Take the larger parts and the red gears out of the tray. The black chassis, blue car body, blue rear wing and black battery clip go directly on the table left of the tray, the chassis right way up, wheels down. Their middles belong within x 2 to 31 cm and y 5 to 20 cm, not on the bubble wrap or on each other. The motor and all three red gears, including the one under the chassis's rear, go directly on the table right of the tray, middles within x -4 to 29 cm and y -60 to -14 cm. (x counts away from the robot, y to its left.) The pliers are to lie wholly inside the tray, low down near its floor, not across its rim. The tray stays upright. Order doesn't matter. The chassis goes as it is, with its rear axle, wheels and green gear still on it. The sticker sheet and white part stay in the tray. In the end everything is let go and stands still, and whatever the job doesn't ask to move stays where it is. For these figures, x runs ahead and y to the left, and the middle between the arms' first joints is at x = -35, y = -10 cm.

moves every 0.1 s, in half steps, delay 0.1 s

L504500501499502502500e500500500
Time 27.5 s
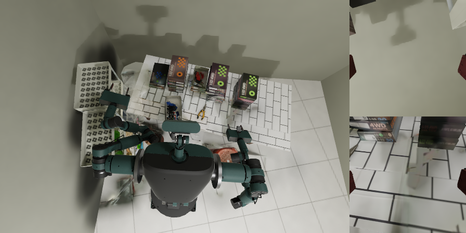C572 R613786325506560580600501492086e615776202 L415720371507533594406471517086e454755305

R494498498 L517502507497508512500e498502499
R494498500 L530506511495514524500e499506498
L544510515494520534500e498510493
L555514518494526542500e496512493
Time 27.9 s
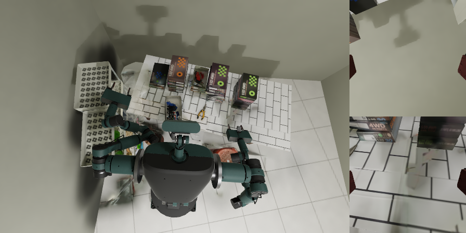C572 R613786325506560580600501492086e615776202 L420721373509537593413457525086e453756305

L565522519493532548500e494512492
L576530518490536555500e493512494
L581536515489542561500e493514494
L586546512489546566500e491514493
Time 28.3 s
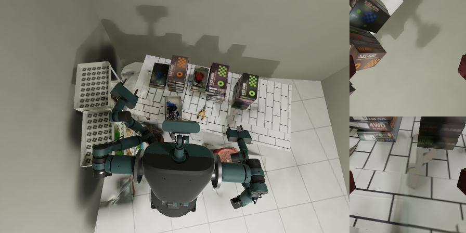C572 R613786325506560580600501492086e615776202 L435726377516548586449429549086e452759303

L589554509489550566500e493518490
L587564502489554568500e493516490
L585572495488556569500e491518489
L582580488486558569500e491518489
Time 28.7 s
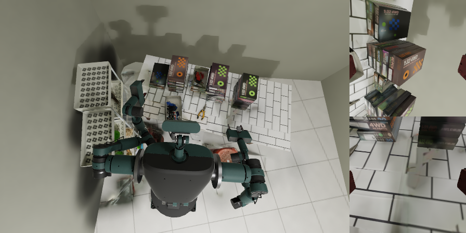C572 R613786325506560580600501492086e615776202 L454739379518564575513423562086e450762301

L578584481487560567500e491516487
L572588475486560563500e491516487
L561588470485558558500e493516488
L551586467485556554500e493514488
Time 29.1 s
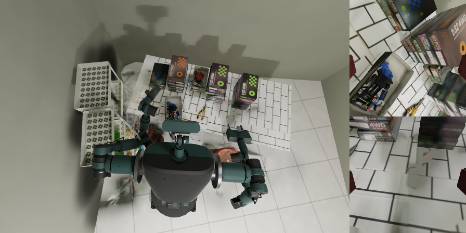C572 R613786325506560580600501492086e615776202 L469757374514578560573450548086e448766299

L543582465486554550500e493512490
L538578463485550546500e493512490
L529570465485544539500e495510490
L520558468489538532500e496508491
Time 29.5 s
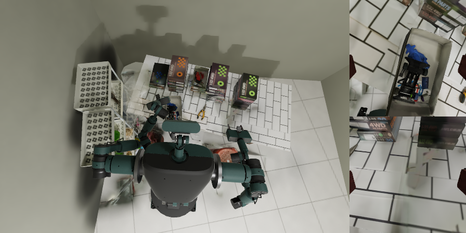C572 R613786325506560580600501492086e615776202 L477774367506588547597484518086e447768297

L514548473490530526500e496508493
L510536478491522518500e497504495
L506520487495512509500e499502498
L504508495e501500498
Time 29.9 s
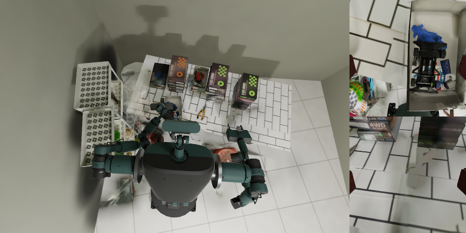C572 R613786325506560580600501492086e615776202 L479781363501591542600498501086e446770296

L501504496
L501502496
L503502497
L502502499
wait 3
L514514494496502501470
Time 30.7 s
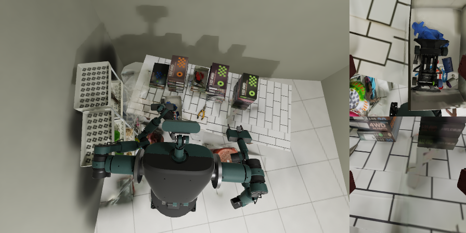C572 R613786325506560580600501492086e615776202 L479782363500591542600499501086e446770295

L526526489491502502470
L548548478484504499485
L567568471477508500500
L552574484483506501500
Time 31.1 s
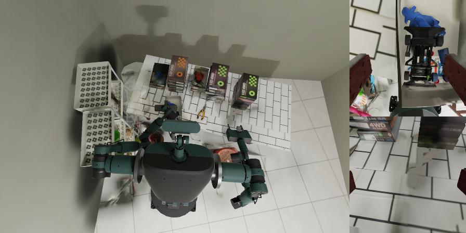C572 R613786325506560580600501492086e615776202 L489792359501595531600500497058e449769293

L532576497489502501500
L515558504
L504540507
L501520504
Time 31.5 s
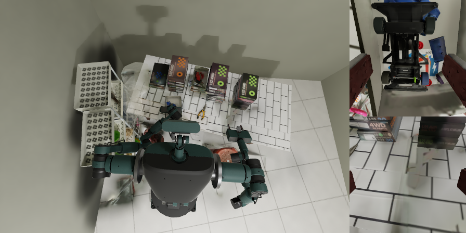C572 R613786325506560580600501492086e615776202 L494804359501596527600500496058e450769292

L500506500
hold
hold
L499518504
L497534510
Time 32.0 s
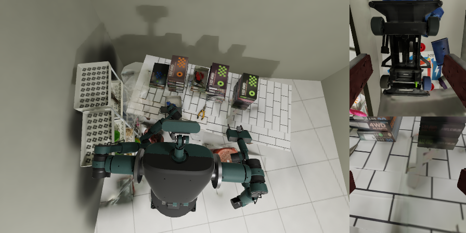C572 R613786325506560580600501492086e615776202 L494806360501596527600500496058e449770292

L497544512
L499548512
L498540508
L498528506
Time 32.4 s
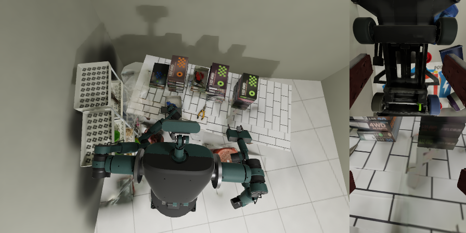C572 R613786325506560580600501492086e615776202 L494816362501596527600500496058e447771291

L499514504500500500460
L500504500500500500460
L500500500500500500460
L500500500500500500463
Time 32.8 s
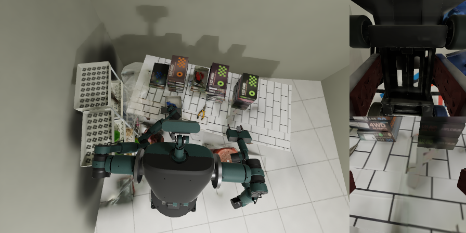C572 R613786325506560580600501492086e615776202 L493817362501596527600500496038e446772291

L500500500500500500463
L500500500500500500463
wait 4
L502480501
L502460501
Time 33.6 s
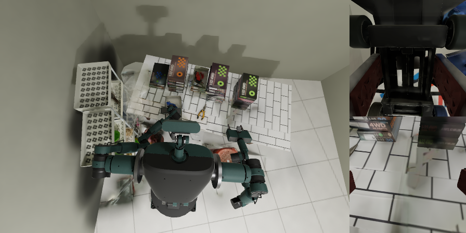C572 R613786325506560580600501492086e615776202 L493817362500597526600501496038e447771292

L493432502498500499490
L488404507496500499490
L444432519485500500490
L403470533477502502490
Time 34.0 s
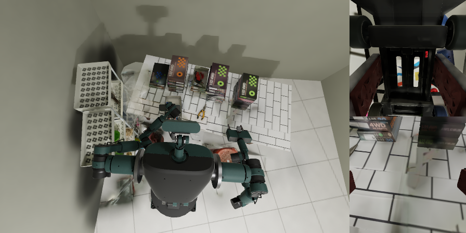C572 R613786325506560580600501492086e615776202 L488801363502598520600499495038e447767298

L390496537475502501490
L390510537475502501490
L419548527483500501490
L453578518489500501490
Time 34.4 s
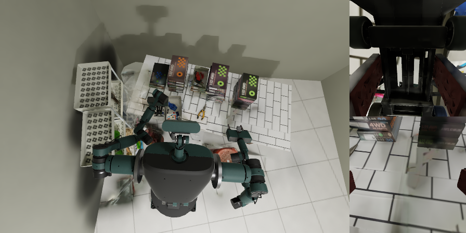C572 R613786325506560580600501492086e615776202 L465806371500600504600500495038e440765306

L478584504494502500490
L494578500
L499558498
L499536498
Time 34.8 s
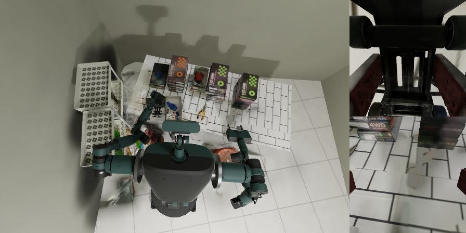C572 R613786325506560580600501492086e615776202 L463822371500600501600500493038e435767306

L500518500500500500514
L499504502500500500512
L500500500500500500508
hold
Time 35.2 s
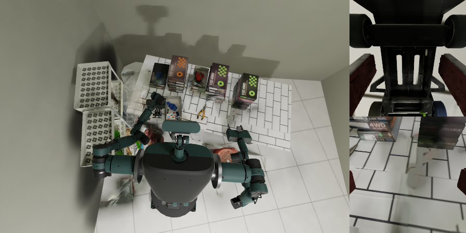C572 R613786325506560580600501492086e615776202 L463824372500600501600500493051e435768305

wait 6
L500480500
L500458500
L504422501500496500500
L506394502
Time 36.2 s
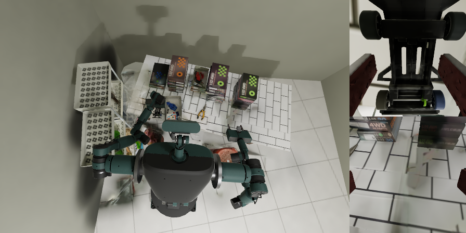C572 R613786325506560580600501492086e615776202 L463815371500600500600500495051e437766306

L538406505504468499516
L568428503506440500516
L580462502507434498500
L586488504507430496500
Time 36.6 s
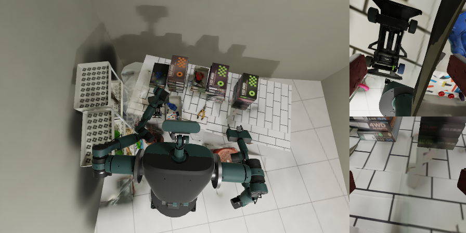C572 R613786325506560580600501492086e615776202 L475799372500600504595498532067e448758307

L587498502508428494500
L587498502508428494500
L572518504506442495500
L559538506504454495500
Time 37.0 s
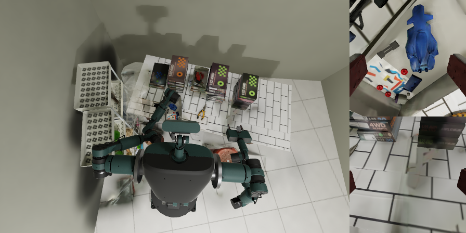C572 R613786325506560580600501492086e615776202 L494801372501600509565492575067e458751304

L530542504503476497500
L507538504
L499522502
L500504500
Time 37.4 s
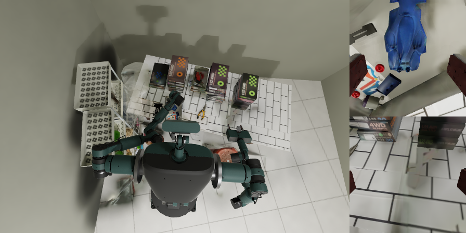C572 R613786325506560580600501492086e615776202 L497808374501599511557490582067e460750303

hold
hold
L499518504
L498534506
L498540506
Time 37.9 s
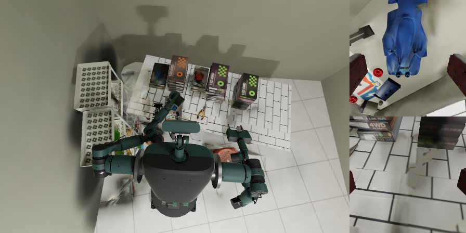C572 R613786325506560580600501492086e615776202 L497811375501599512557490582067e459751303

L500542506
L499536504
L499528502
L500514500500500500460
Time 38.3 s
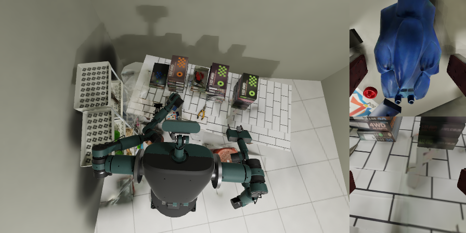C572 R613786325506560580600501492086e615776202 L497820375501599511557491582067e458752304

L500502500500500500460
L500500500500500500460e493500509
L500500500500500500460
L500502500498500499460
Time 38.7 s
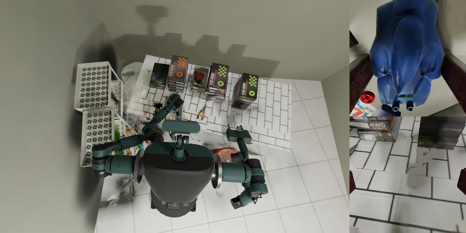C572 R613786325506560580600501492086e615776202 L497820375501599511557490582054e457752305

L500500500
hold
hold
hold
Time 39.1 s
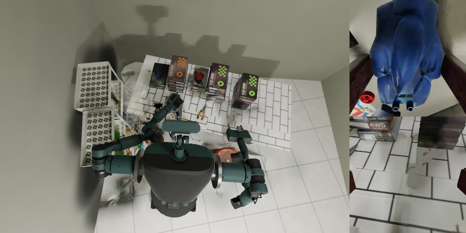C572 R613786325506560580600501492086e615776202 L497820375501599510557491582054e457751305

L500480500
L501462496
L501430496502498501490
L501404498
L463430529505484497490
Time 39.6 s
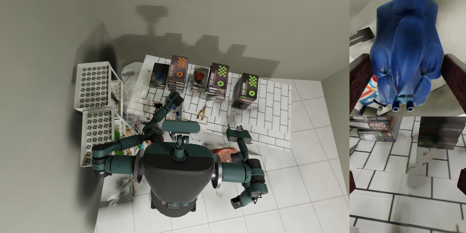C572 R613786325506560580600501492086e615776202 L496807374501600510555491583054e457751305

L423462559510468495490
L405486569510464495490
L405496569508466494490
L403504570509466492490
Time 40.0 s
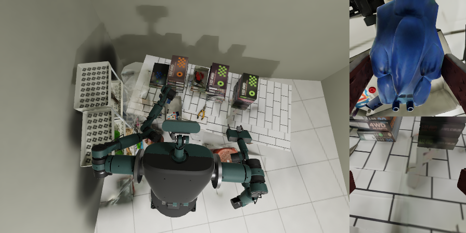C572 R613786325506560580600501492086e615776202 L478802387502598517533483593054e452752309

L405510570510466493490e443514532
L429542552506474495490e448516522
L448574535501484496490
L475580516498492499490
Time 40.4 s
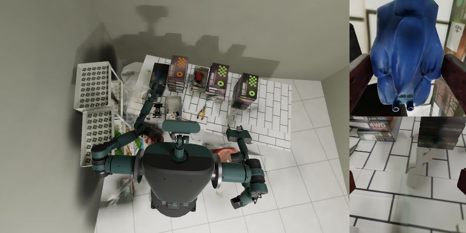C572 R613786325506560580600501492086e615776202 L463809400502597523513477596054e443754314

L495574503
L498552501
L500534500
L500516500500500500514
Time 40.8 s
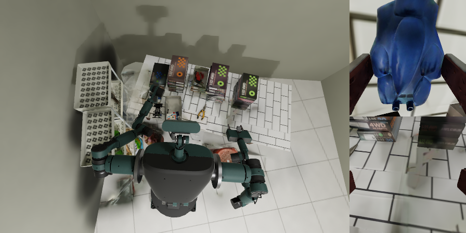C572 R613786325506560580600501492086e615776202 L462822401501597522512478597054e440756314

L500504500500500500510e488502505
L500500500500500500505e490502505
hold
hold
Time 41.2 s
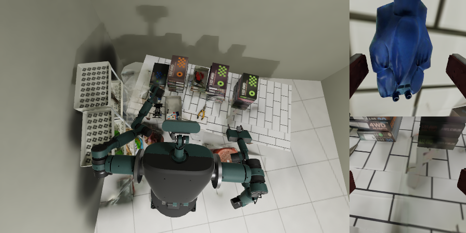C572 R613786325506560580600501492086e615776202 L462822401501597522512478597065e439756314

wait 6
L500482500
L500462500
L506430493
L510404486498500499500
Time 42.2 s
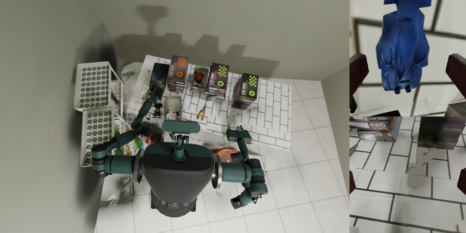C572 R613786325506560580600501492086e615776202 L461815399501598521511479597065e440756314

L536422456496502501486
L556446429494504500486
L567478411492504500494e542518456
L571498406491504502500
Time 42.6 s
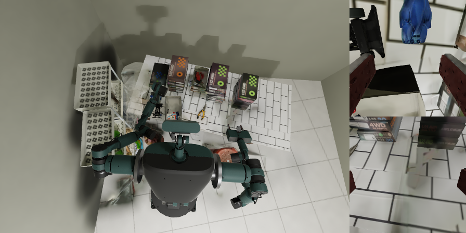C572 R613786325506560580600501492086e615776202 L472801387501598518513482597052e448756308

L572506402491504502500
L571502404492504500500
L557524425494504500500
L542546448496502501500
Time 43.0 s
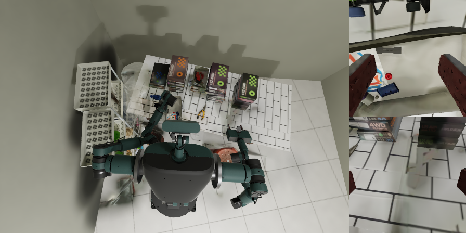C572 R613786325506560580600501492086e615776202 L487803367502599512517488598051e456759298

L520546474
L506540495
L499522502
L498504499
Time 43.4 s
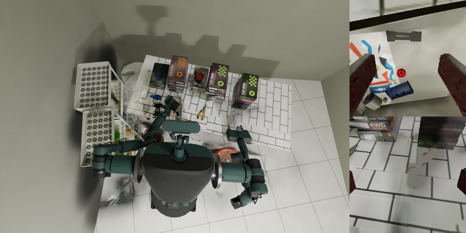C572 R613786325506560580600501492086e615776202 L489811364501599511517489598051e457762294

L500500500
hold
L492514500
L483526501
L485534502498502499500
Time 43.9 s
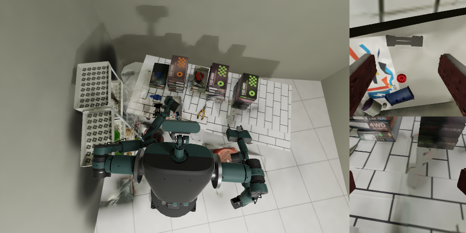C572 R613786325506560580600501492086e615776202 L487814365501599511517489598051e456763294

L491540502
L496534501
L498526501
L501512502500500500460
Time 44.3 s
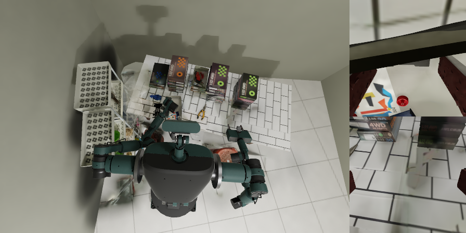C572 R613786325506560580600501492086e615776202 L486820365501599511518489598051e454765293

L500502500500500500460
L500500500500500500462
L500502500500500500462
L500500500500500500462
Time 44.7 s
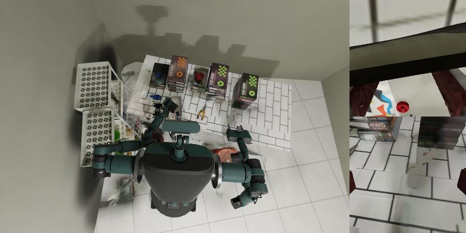C572 R613786325506560580600501492086e615776202 L486821365501599511518489598039e453765293

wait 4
L501482498
L503462497
L499430496
L496404491
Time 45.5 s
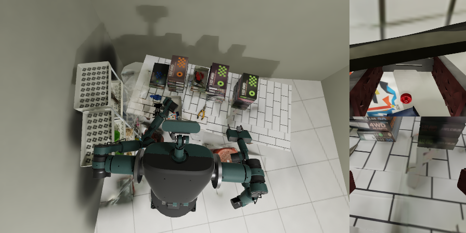C572 R613786325506560580600501492086e615776202 L486814364501600509518491598039e454764294

L451430503498496499490
L405462512494492500490
L387484515493490502490
L385496517494490500490
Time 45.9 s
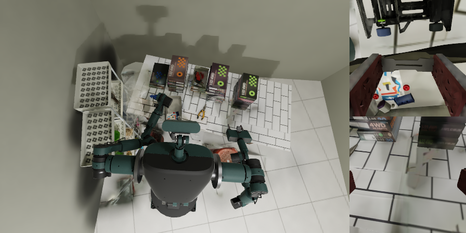C572 R613786325506560580600501492086e615776202 L470803365500600506513494599039e451763298

L384508519492490500490
L384516519491492502490
L417548514496494501490
L450578508498496499490
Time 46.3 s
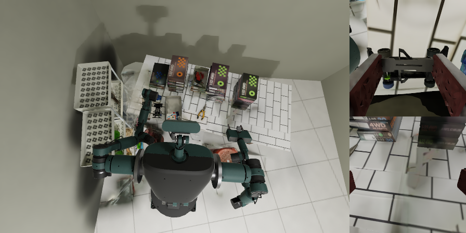C572 R613786325506560580600501492086e615776202 L446807370500600502507498600039e441767301

L475582501
L492576500
L498554499
L501534498
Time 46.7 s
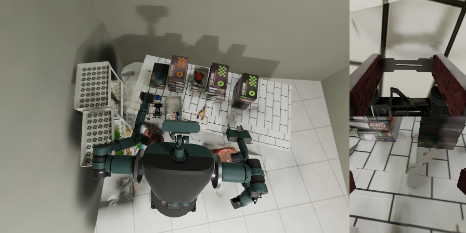C572 R613786325506560580600501492086e615776202 L444823370500600501507499600039e436771299

L501518498499500502514
L501506498500500500510
L498500499500498500505
hold
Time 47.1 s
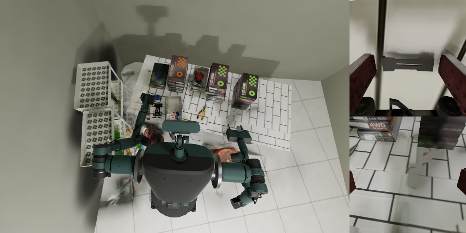C572 R613786325506560580600501492086e615776202 L444825370500600501507499600050e436772298

hold
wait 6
L500480500
L502458501
L510424501500506500500
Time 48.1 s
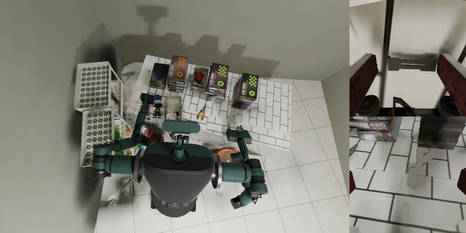C572 R613786325506560580600501492086e615776202 L444821369500600500506500600049e437770299

L517396499500512500500
L557416489504534499484
L597444482506558500484
L615474475504568501494
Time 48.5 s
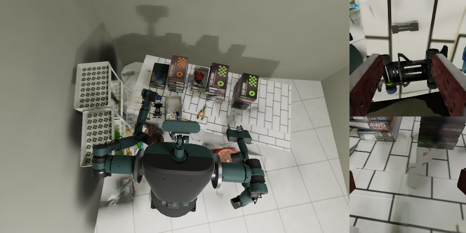C572 R613786325506560580600501492086e615776202 L456803368500600503532497595035e442766302

L618494472506572502500
L620500472506572502500
L622502473505572504500
L622500475505572504500
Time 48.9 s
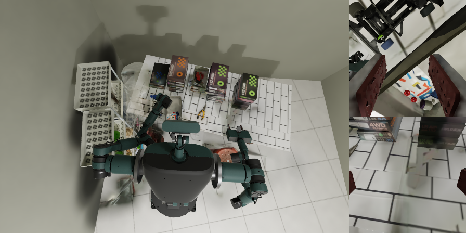C572 R613786325506560580600501492086e615776202 L482802362500600507577495563034e448764301

L620498474505572504500
L598520478505558504500
L579538487505546504500
L538544496501524502500e515494492
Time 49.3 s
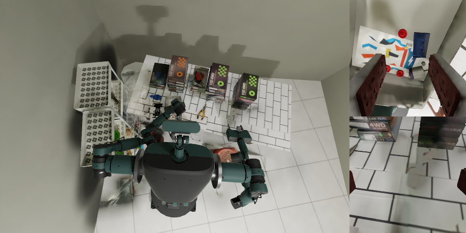C572 R613786325506560580600501492086e615776202 L504807357501599510598497521034e453760301

L508540502e507504490
L502520501
L500506500
hold
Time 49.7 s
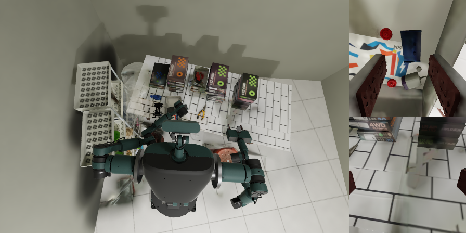C572 R613786325506560580600501492086e615776202 L506812357501599511598497519034e455760300

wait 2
L503512503500492500500
L507526504501482498500
L505534504501486498500
L503536503500492500500
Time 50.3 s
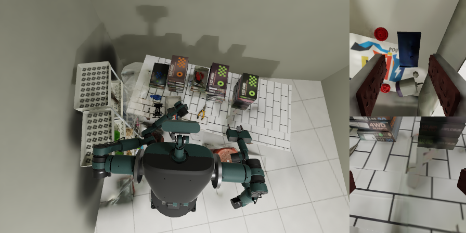C572 R613786325506560580600501492086e615776202 L507816358502599511596496527034e455760300

L501530502
L501524502
L499512502500500500467
L500502500500500500467
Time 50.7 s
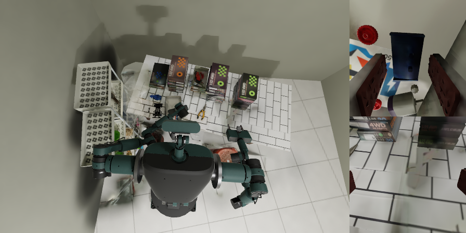C572 R613786325506560580600501492086e615776202 L507822358501599510596496529021e455760299

L500502500500500500480
L500500500500500500480
L500500500500500500480
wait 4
L499480498
L497462497
L481438501498496499490
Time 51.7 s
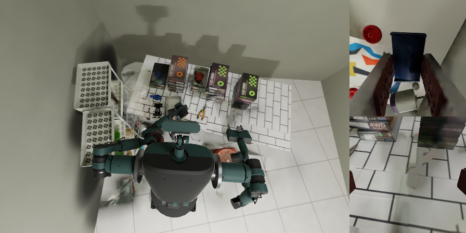C572 R613786325506560580600501492086e615776202 L507818358501599510595496530021e454760300

L465418505498492499490
L432448526499482498490
L402484545499472498490
L390498550498470499490
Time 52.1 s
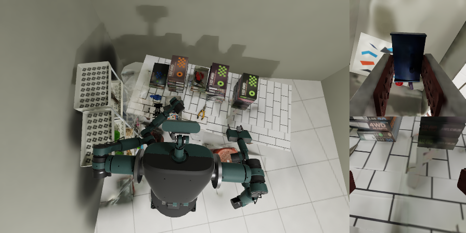C572 R613786325506560580600501492086e615776202 L493807363501600509591495542021e451761302

L393500548498472499490
L392500550497472497490e465506519
L392500550497470497490e467500522
L394498551498470499490
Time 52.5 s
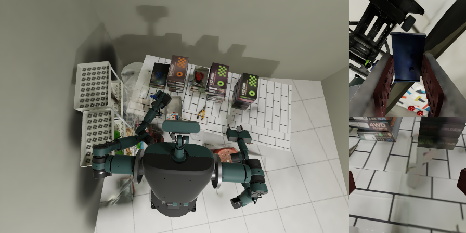C572 R613786325506560580600501492086e615776202 L472807372501600507581495558021e443763305

L394500551498472499490
L406526544498474499490
L418550539498478499490
L452564522498488499490
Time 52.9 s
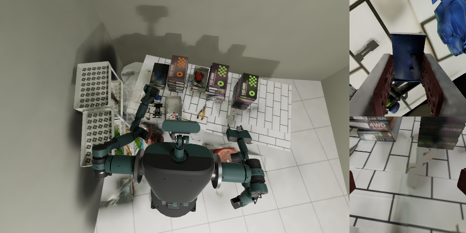C572 R613786325506560580600501492086e615776202 L451811383500600506567496574021e434763311

L483570508
L498554501
L501536498
L500516500500498500514
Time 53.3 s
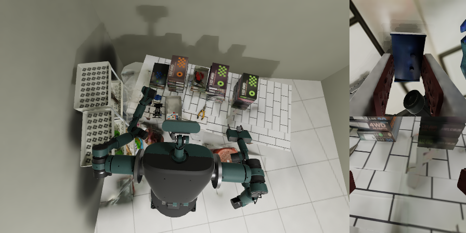C572 R613786325506560580600501492086e615776202 L446823385500600506565496576021e430765311

L500504500500498500510
hold
hold
hold
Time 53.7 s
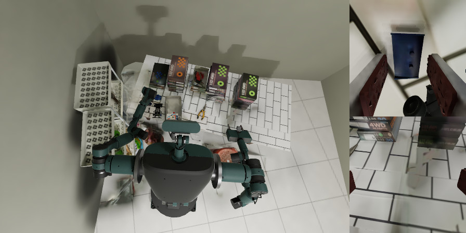C572 R613786325506560580600501492086e615776202 L446824385500600505564496577031e430765310

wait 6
L500480500
L500462500
L505430497500504500500
L512402495502508501500
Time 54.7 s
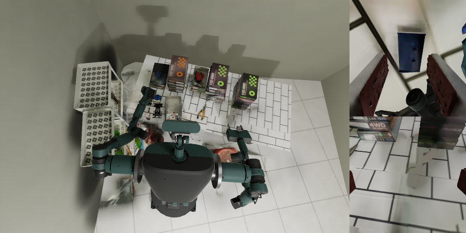C572 R613786325506560580600501492086e615776202 L446816384500600505564497577031e431764311

L547416480502528501492
L579440462502548501492
L599470453503558503500
L606494449503562505500
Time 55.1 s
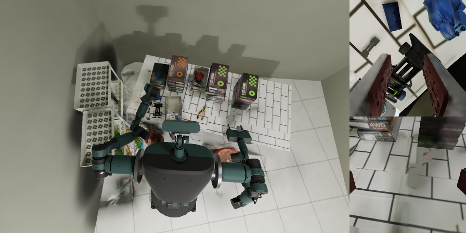C572 R613786325506560580600501492086e615776202 L461802378500600508585496552025e437762311

L609500448503562503500
L606502449503562503500
L607502447503562505500
L607500447502562507500
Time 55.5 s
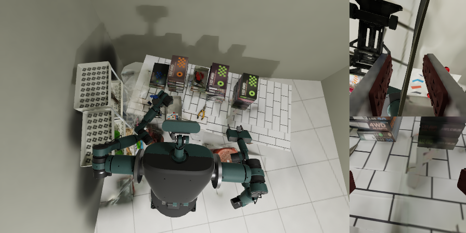C572 R613786325506560580600501492086e615776202 L484802367501599510600499506024e444762307

L584520462503550505500
L561542476501536502500
L530546490499518502500e513506483
L506538500e507508483
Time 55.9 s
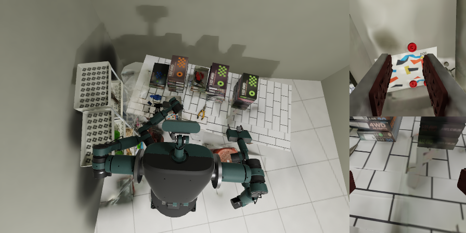C572 R613786325506560580600501492086e615776202 L498809361501599510597501478024e448761305

L500520500
L500506500
hold
hold
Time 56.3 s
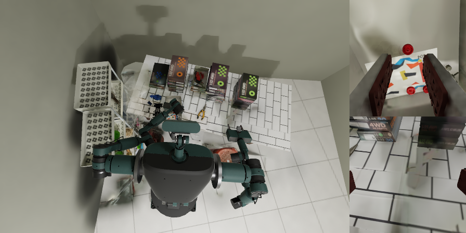C572 R613786325506560580600501492086e615776202 L499812361501599510597501478024e449762303

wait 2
L500514500
L502528501
L501534502
L499536502
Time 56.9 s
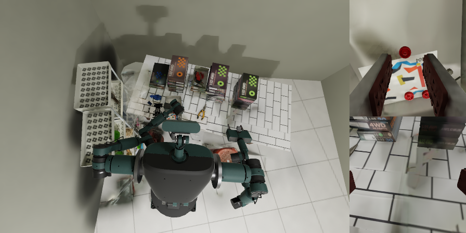C572 R613786325506560580600501492086e615776202 L499815361502599510597501477024e449762303

L499532502
L499526502
L500512500500500500476
L500502500500500500476
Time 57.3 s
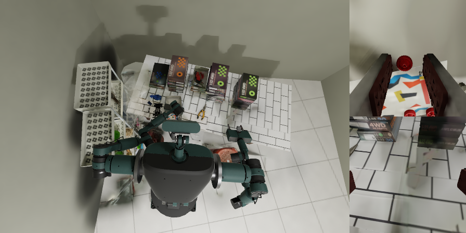C572 R613786325506560580600501492086e615776202 L499821361502599510597501477011e448763302

L500500500500500500490
L500500500500500500490
L500500500500500500490
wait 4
L501478498
L499458496
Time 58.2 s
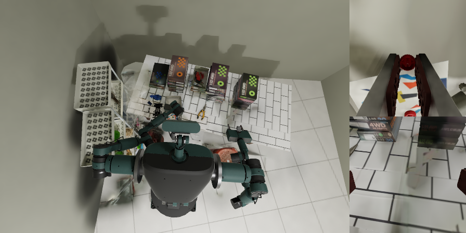C572 R613786325506560580600501492086e615776202 L499820361501600510597501477011e449762302

L515430490501500498490
L533406487501500496490
L578438483501500490490
L614480479499500487490
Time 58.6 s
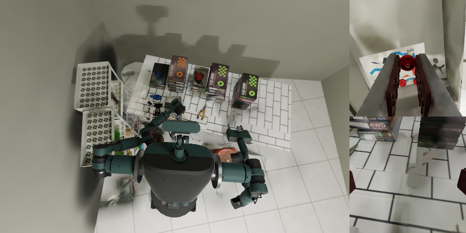C572 R613786325506560580600501492086e615776202 L507805359504599511598498478011e454758302

L608524479499502489490
L590554484501502490490
L548572491
L515580498
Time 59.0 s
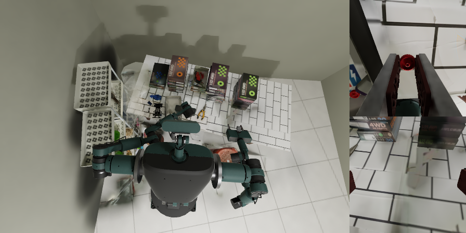C572 R613786325506560580600501492086e615776202 L527815355512599511597491477011e461752302

L502560501
L498538499
L500518500500500500514
L500502500498500499510
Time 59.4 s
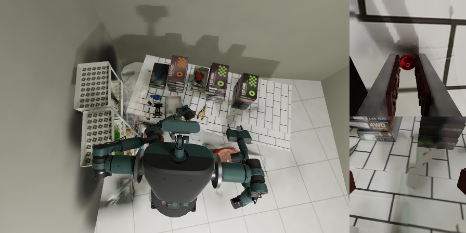C572 R613786325506560580600501492086e615776202 L526825355512599510597491477018e461752302

hold
hold
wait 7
L500480500
L500458500
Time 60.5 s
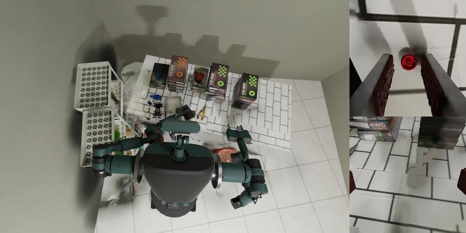C572 R613786325506560580600501492086e615776202 L526824355511599510597491477022e461752302

L496422499502506501500
L489392495502512501500
L465418486499542502509
L442454479499568502509
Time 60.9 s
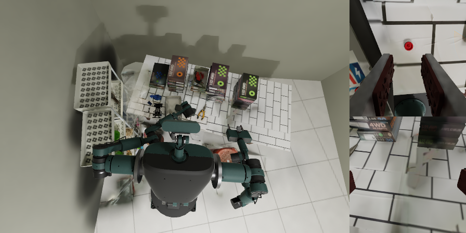C572 R613786325506560580600501492086e615776202 L523803354513599509591491460028e458754302

L431482478501572502500
L432498476501574502500
L443524480500562500500e453540497
L457542483500550500500e459538490
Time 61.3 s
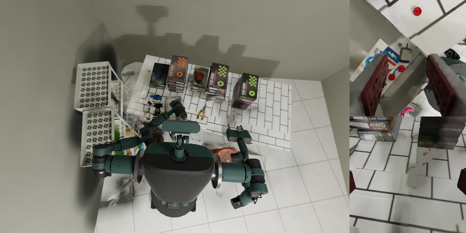C572 R613786325506560580600501492086e615776202 L509803349515599503557494418030e449762303

L480546490500524500500
L499544498
L502526501
L500506500
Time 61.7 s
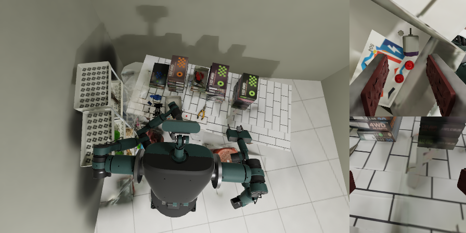C572 R613786325506560580600501492086e615776202 L507812348515599501548493413030e445766302

hold
hold
L504514499
L508526500500496500500
L506532500
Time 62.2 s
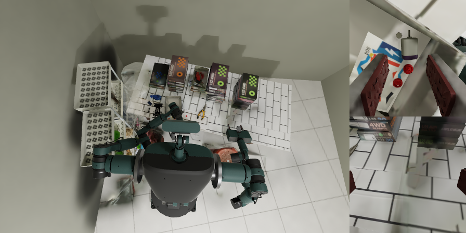C572 R613786325506560580600501492086e615776202 L508814348515599501549493413030e445766301

L506536500
L504530499
L502522499
L500512500500500500470
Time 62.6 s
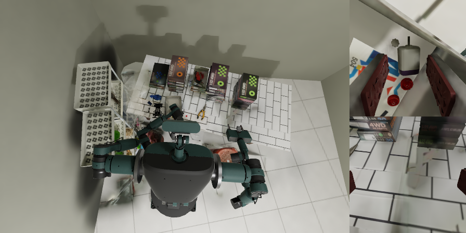C572 R613786325506560580600501492086e615776202 L509820348515599501550493413030e445767301

L500504500500500500470
L500500500500500500482
L500500500500500500482
L500500500500500500482
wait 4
L496480499
L492462500
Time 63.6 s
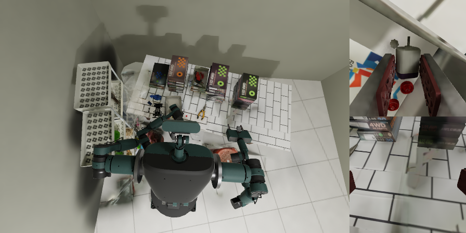C572 R613786325506560580600501492086e615776202 L508820347515599501549493413019e445767301

L495432509500492500490
L499406516502482501490
L547436540506458495490
L588476563507436491490
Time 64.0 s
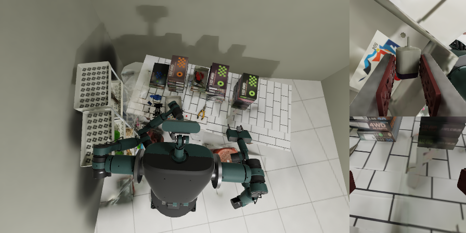C572 R613786325506560580600501492086e615776202 L511806352515599505565494424019e450761303

L589514561507440491490
L578542554507448491490
L546562530504470495490
L516570509502492499490
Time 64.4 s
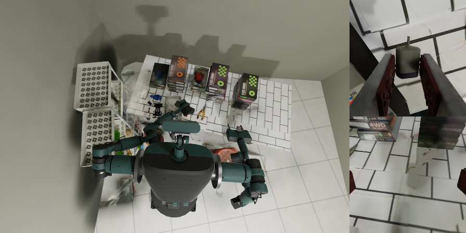C572 R613786325506560580600501492086e615776202 L527814363517598514588492453019e459752304

L503554503
L500536500
L500516500500500500514
L500502500500500500510
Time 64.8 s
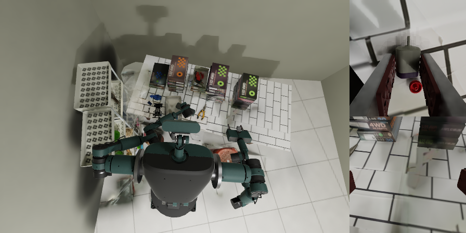C572 R613786325506560580600501492086e615776202 L527823363517597515588492453024e459751304

hold
hold
hold
hold
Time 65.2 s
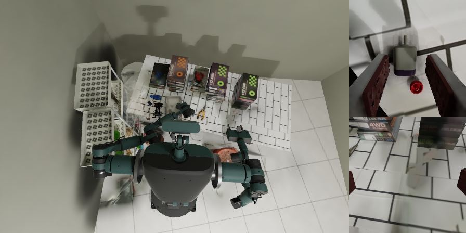C572 R613786325506560580600501492086e615776202 L527822363517597515588492453029e459751304

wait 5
L500478500
L500456500
L486426492496490501491
L471400483494478500491
L440432464491454502500
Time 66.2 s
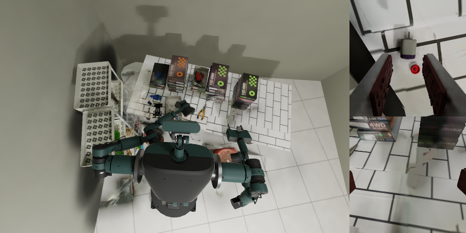C572 R613786325506560580600501492086e615776202 L525810362516598514591491459023e459753303

L410472445488432505500
L402494436488426505500
L402504436490426505500
L419530450493442504500
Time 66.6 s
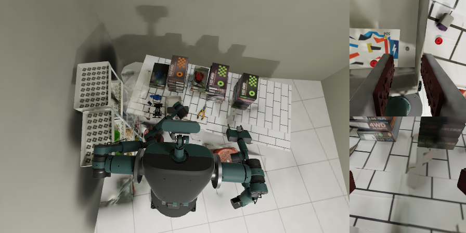C572 R613786325506560580600501492086e615776202 L504802350505599512598493517021e458763291

L438552463495456503500
L468552482497476503500
L493546496
L500524500
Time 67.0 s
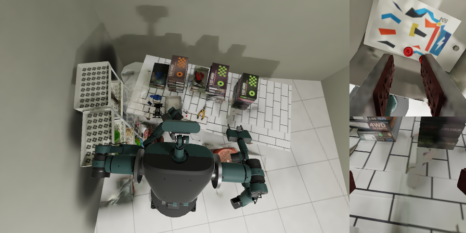C572 R613786325506560580600501492086e615776202 L496812346501599511593495536021e455769284

L500506500
hold
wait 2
L500516500
L500530500
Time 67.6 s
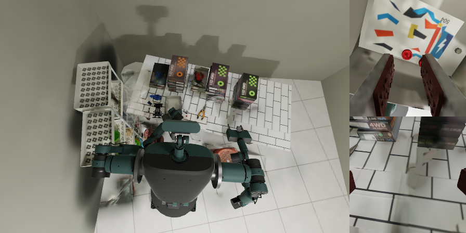C572 R613786325506560580600501492086e615776202 L496814346501599511593495536021e454770283

L500536500
L501540502
L499534502
L499524502
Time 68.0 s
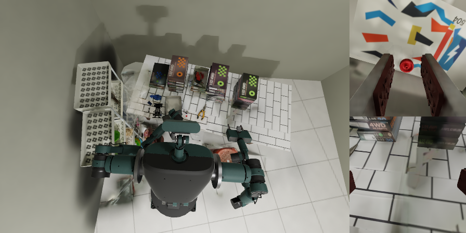C572 R613786325506560580600501492086e615776202 L496822347501599511593495536021e453771283

L500512500500500500479
L500504500500500500479
L500500500500500500490
L500500500500500500490
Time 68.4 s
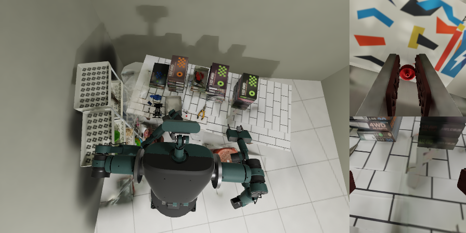C572 R613786325506560580600501492086e615776202 L496823347501599511593495536012e453771283

L500500500500500500490
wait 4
L501478498
L499456496
L515426492501508498490
L532400489501516498490
L577434491502536494490
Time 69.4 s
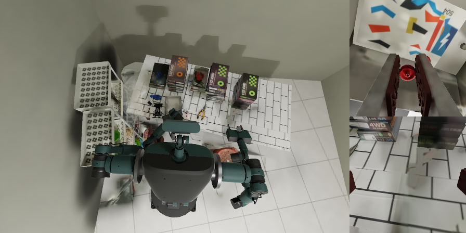C572 R613786325506560580600501492086e615776202 L498809344501599510595496531012e456768284

L617478492502556492490
L614518493504554495490
L601546496504548495490
L559566498501528496490
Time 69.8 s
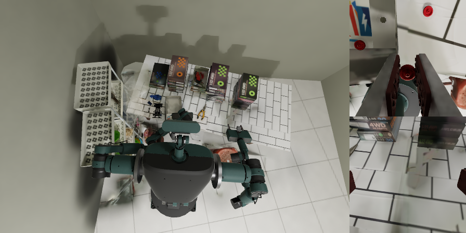C572 R613786325506560580600501492086e615776202 L523811342511599510599490491012e461762288

L518580501502508499490
L504564499e481514507
L501540498e487508511
L498520499498500499514
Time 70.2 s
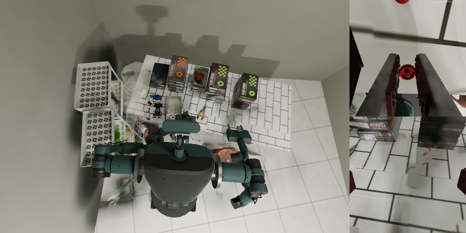C572 R613786325506560580600501492086e615776202 L525825342512599510599490487012e460763290

L499502502500500500509
hold
hold
hold
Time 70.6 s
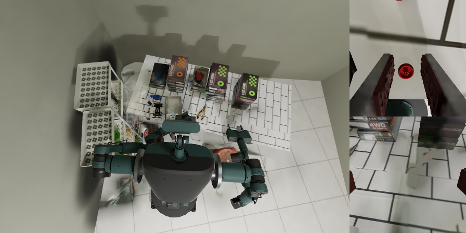C572 R613786325506560580600501492086e615776202 L526825342513599510598489487021e459763291

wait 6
L500478500
L500456500
L488422499499498502500
L479392500
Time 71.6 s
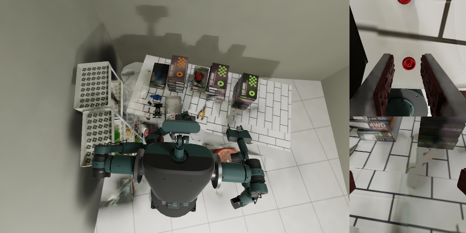C572 R613786325506560580600501492086e615776202 L524816342511599509599490488021e459762291

L437418501500492506504
L396452501499486512500
L405508504499488512500
L427552506500490508500
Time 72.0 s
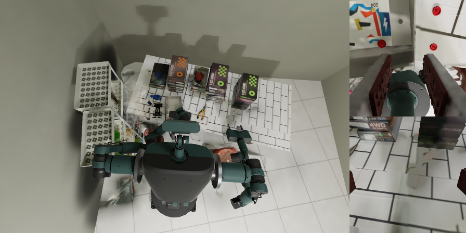C572 R613786325506560580600501492086e615776202 L508804343504599511600497495024e457764291

L462556504501494504500
L491548504
L499524502
L502504499
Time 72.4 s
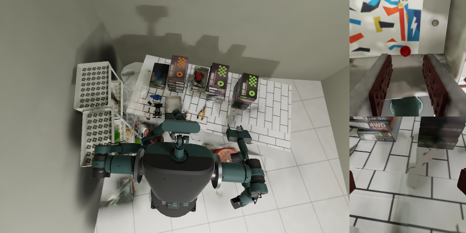C572 R613786325506560580600501492086e615776202 L503813344502599511600498497024e452769289

hold
hold
L499512504
L499526504
L497534503
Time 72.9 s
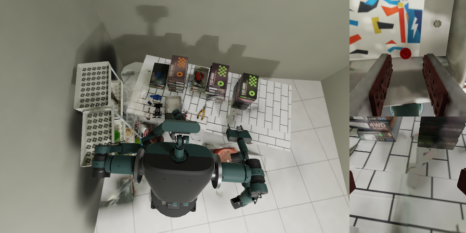C572 R613786325506560580600501492086e615776202 L503815344502599511600498497024e452770289

L497536503
L499530502
L501524502
L499512502500500500476
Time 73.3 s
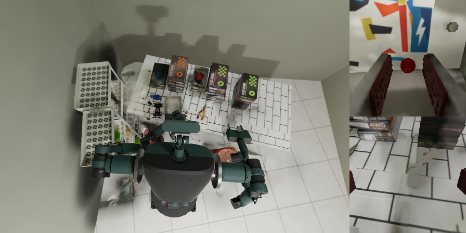C572 R613786325506560580600501492086e615776202 L503823345502599511600499497024e450771289

L500502500500500500476
L501500498500500500490
L500500500500500500490
L500500500498500499490
hold
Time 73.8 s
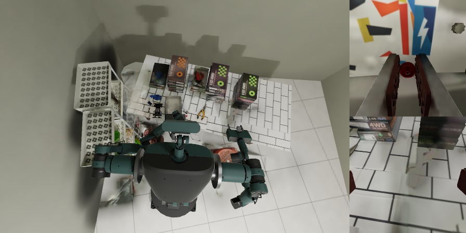C572 R613786325506560580600501492086e615776202 L502823345502599511600499498011e450771289

hold
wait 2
L501482498
L501462496
L509432496
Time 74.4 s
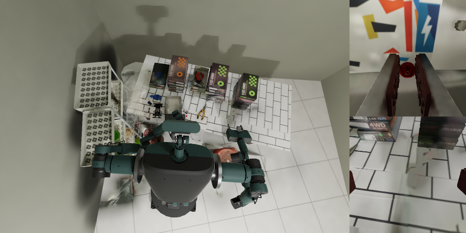C572 R613786325506560580600501492086e615776202 L501820344501600510600499498012e451769289

L521408498501502498490
L565438512500510492490
L602474523501514488490
L595516523501512488490
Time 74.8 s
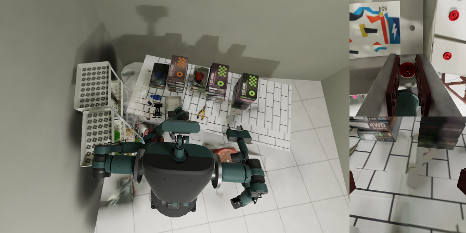C572 R613786325506560580600501492086e615776202 L514808346506599510600495492011e457763293

L581552521501510490490
L544566513501506496490
L512570501
L501552502
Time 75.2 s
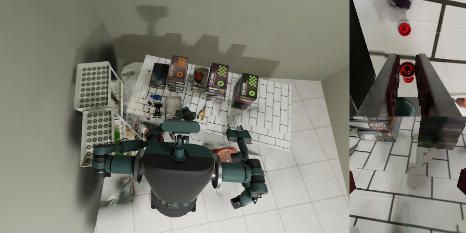C572 R613786325506560580600501492086e615776202 L526820349512599510598489486011e461757296

L500534500
L500516500500500500514
L500504500500500500510
hold
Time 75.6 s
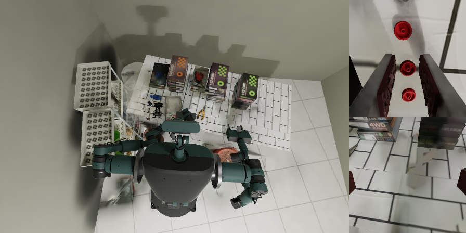C572 R613786325506560580600501492086e615776202 L526825349512599510598490486023e460758296

hold
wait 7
R481506507496502501488 L500478500
R463512514491506504488 L500458500
R428520527484510506500e478544600 L491426504498494499500
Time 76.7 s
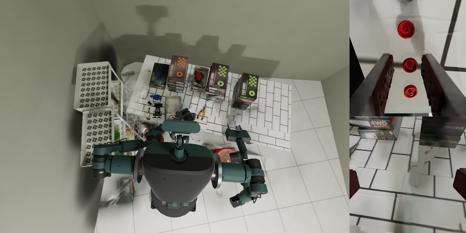C572 R609787326506563578599502490076e611780210 L525821349511599510599490487022e460758296

R400526538479512507500e457548635 L479398507498490499500
R392526544478514504500 L436418521500476500500
R387526545477516506500 L395448532500462500500
R383526543477516506500 L379470536498454499500
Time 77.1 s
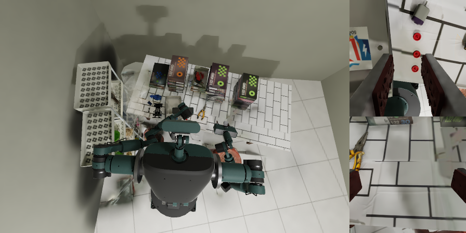C572 R586794334511576564597504478075e595786234 L513803353510599511599489505022e458759296

R383528543476518504500 L375484537498452499500
R383528543476518504500 L372486538498454499500
R383526543478518504500 L372484538500452500500
R413540544483514501500 L372484538500452500500
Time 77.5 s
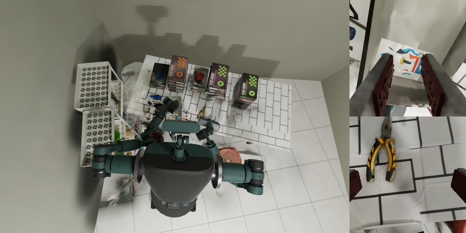C572 R561802344517587547593502463075e575783253 L485799361506599513590489541022e450765297

R440552543487510501500 L375484537501454498500
R477548531494506500500 L379482536501454498500
R500538521 L386484536500456500500
R505522510 L418488526502468501500
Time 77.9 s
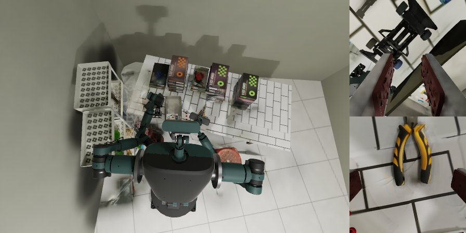C572 R553811351518589542591501459075e567779261 L459796369502599514571488570022e444767300

R501506502 L446490516502480499500
L473496507501492498500
L495498503
hold
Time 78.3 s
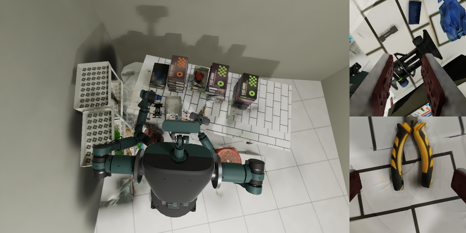C572 R554812351519589541591500459075e569779261 L451795372501599515564487576022e441767302

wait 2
R507516504
R514532510
R517540513500502500500
R516544515
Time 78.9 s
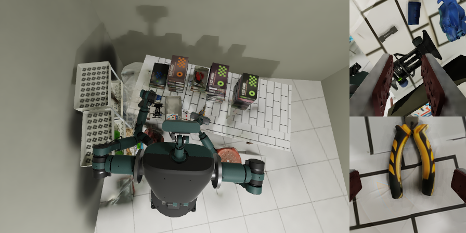C572 R555816353518589542591501459075e570780261 L451795372501599515564487576022e440767302

R511536513
R507526512
R505512506498500499460
R502502501498500499460
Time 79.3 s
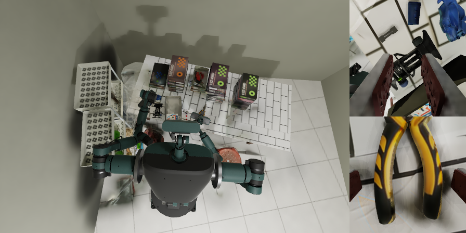C572 R557824355519589541591500458059e572781261 L451795372501599515564487576022e440767302

R500500500500500500460
R500500500500500500460
R500500500500500500460
R500500500500500500460
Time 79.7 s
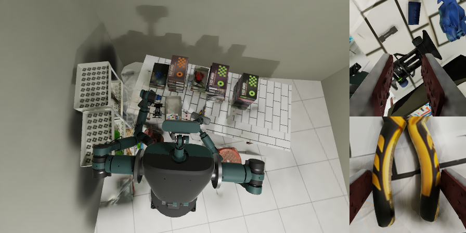C572 R557824355519589541591500458055e572781262 L451795372501599515564487576022e440767302

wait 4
R496482493
R492466485
R480444461
R470424437
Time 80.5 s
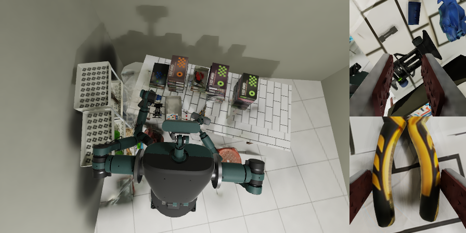C572 R556816351519589541591500458055e570780260 L451795372501599515564487576022e440767302

R436432448502492501490
R404446464504482501490
R384472492504474499490
R375494516506470500490
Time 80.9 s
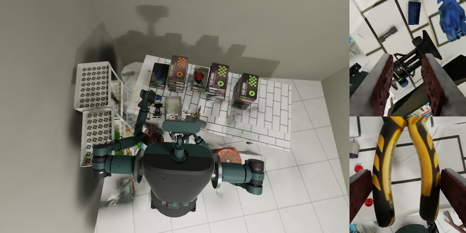C572 R541806343515589543594500466055e562777257 L451795372501599515564487576022e440767302

R375498531506470500490
R377498537507470498490
R382496543509472498490
R392498544509474498490
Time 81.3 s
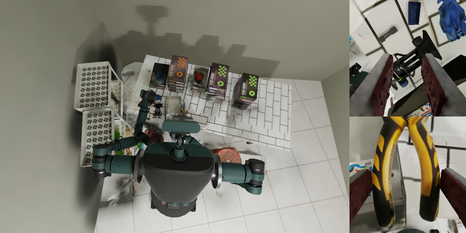C572 R510806351504586551600500492055e554770263 L451795372501599515564487576022e440767302

R422496534507482498490
R450498521504490499490e475474514
R476498512e485486502
R495498503
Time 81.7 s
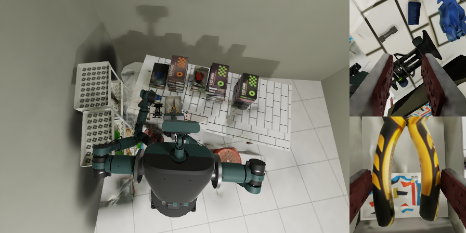C572 R498806356500584554600500501055e549765268 L451795372501599515564487576022e440767302

hold
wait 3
R497516503500496500490
R494534507
R497550503
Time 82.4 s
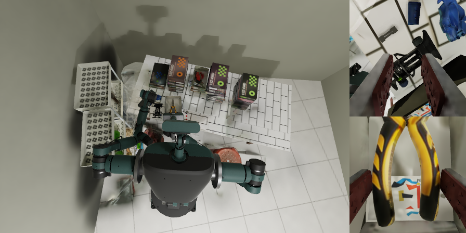C572 R497808357498584554600500503055e549765268 L451795372501599515564487576022e440767302

R500560500
R500548500
R500532500
R500514500500498500515
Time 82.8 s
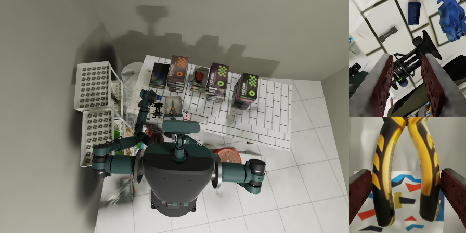C572 R497819357499584554600500503055e551767267 L451795372501599515564487576022e440767302

R500502500500498500515
R500500500500500500510
hold
hold
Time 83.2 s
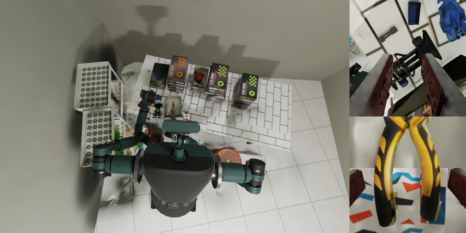C572 R498820357498584554600500503069e551767267 L451795372501599515564487576022e440767302

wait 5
R500478500
R501454498
R499420483
R501396469
R499416468
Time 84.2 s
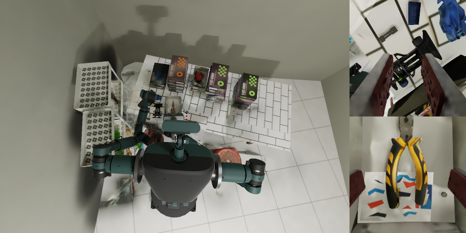C572 R498803354498584554600500503069e549766266 L451795372501599515564487576022e440767302

R499446473
R499474487
R501496498
hold
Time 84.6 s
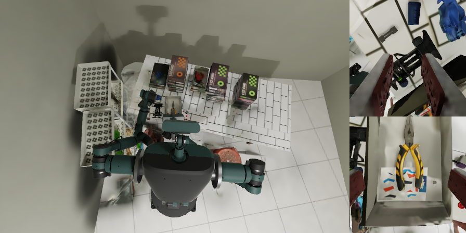C572 R497795350498584554600500503069e547764264 L451795372501599515564487576022e440767302

hold
hold
hold
hold
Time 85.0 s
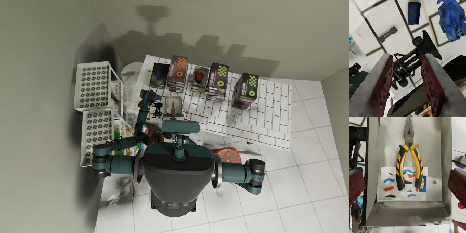C572 R497795350498584554600500504069e547764264 L451795372501599515564487576022e440767302

hold
hold
hold
hold
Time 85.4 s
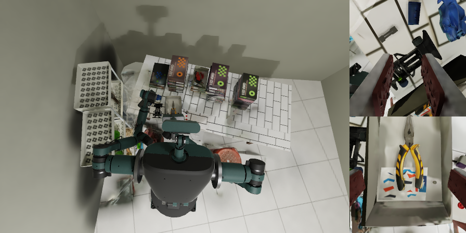C572 R497795350498584554600500504069e547764264 L451795372501599515564487576022e440767302

hold
hold
hold
hold
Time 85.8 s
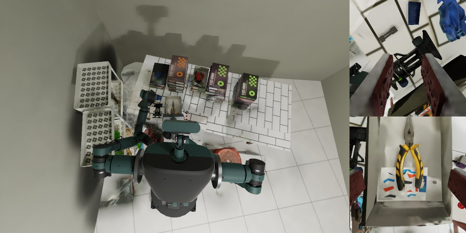C572 R497795350498584554600500504069e547764264 L451795372501599515564487576022e440767302

done
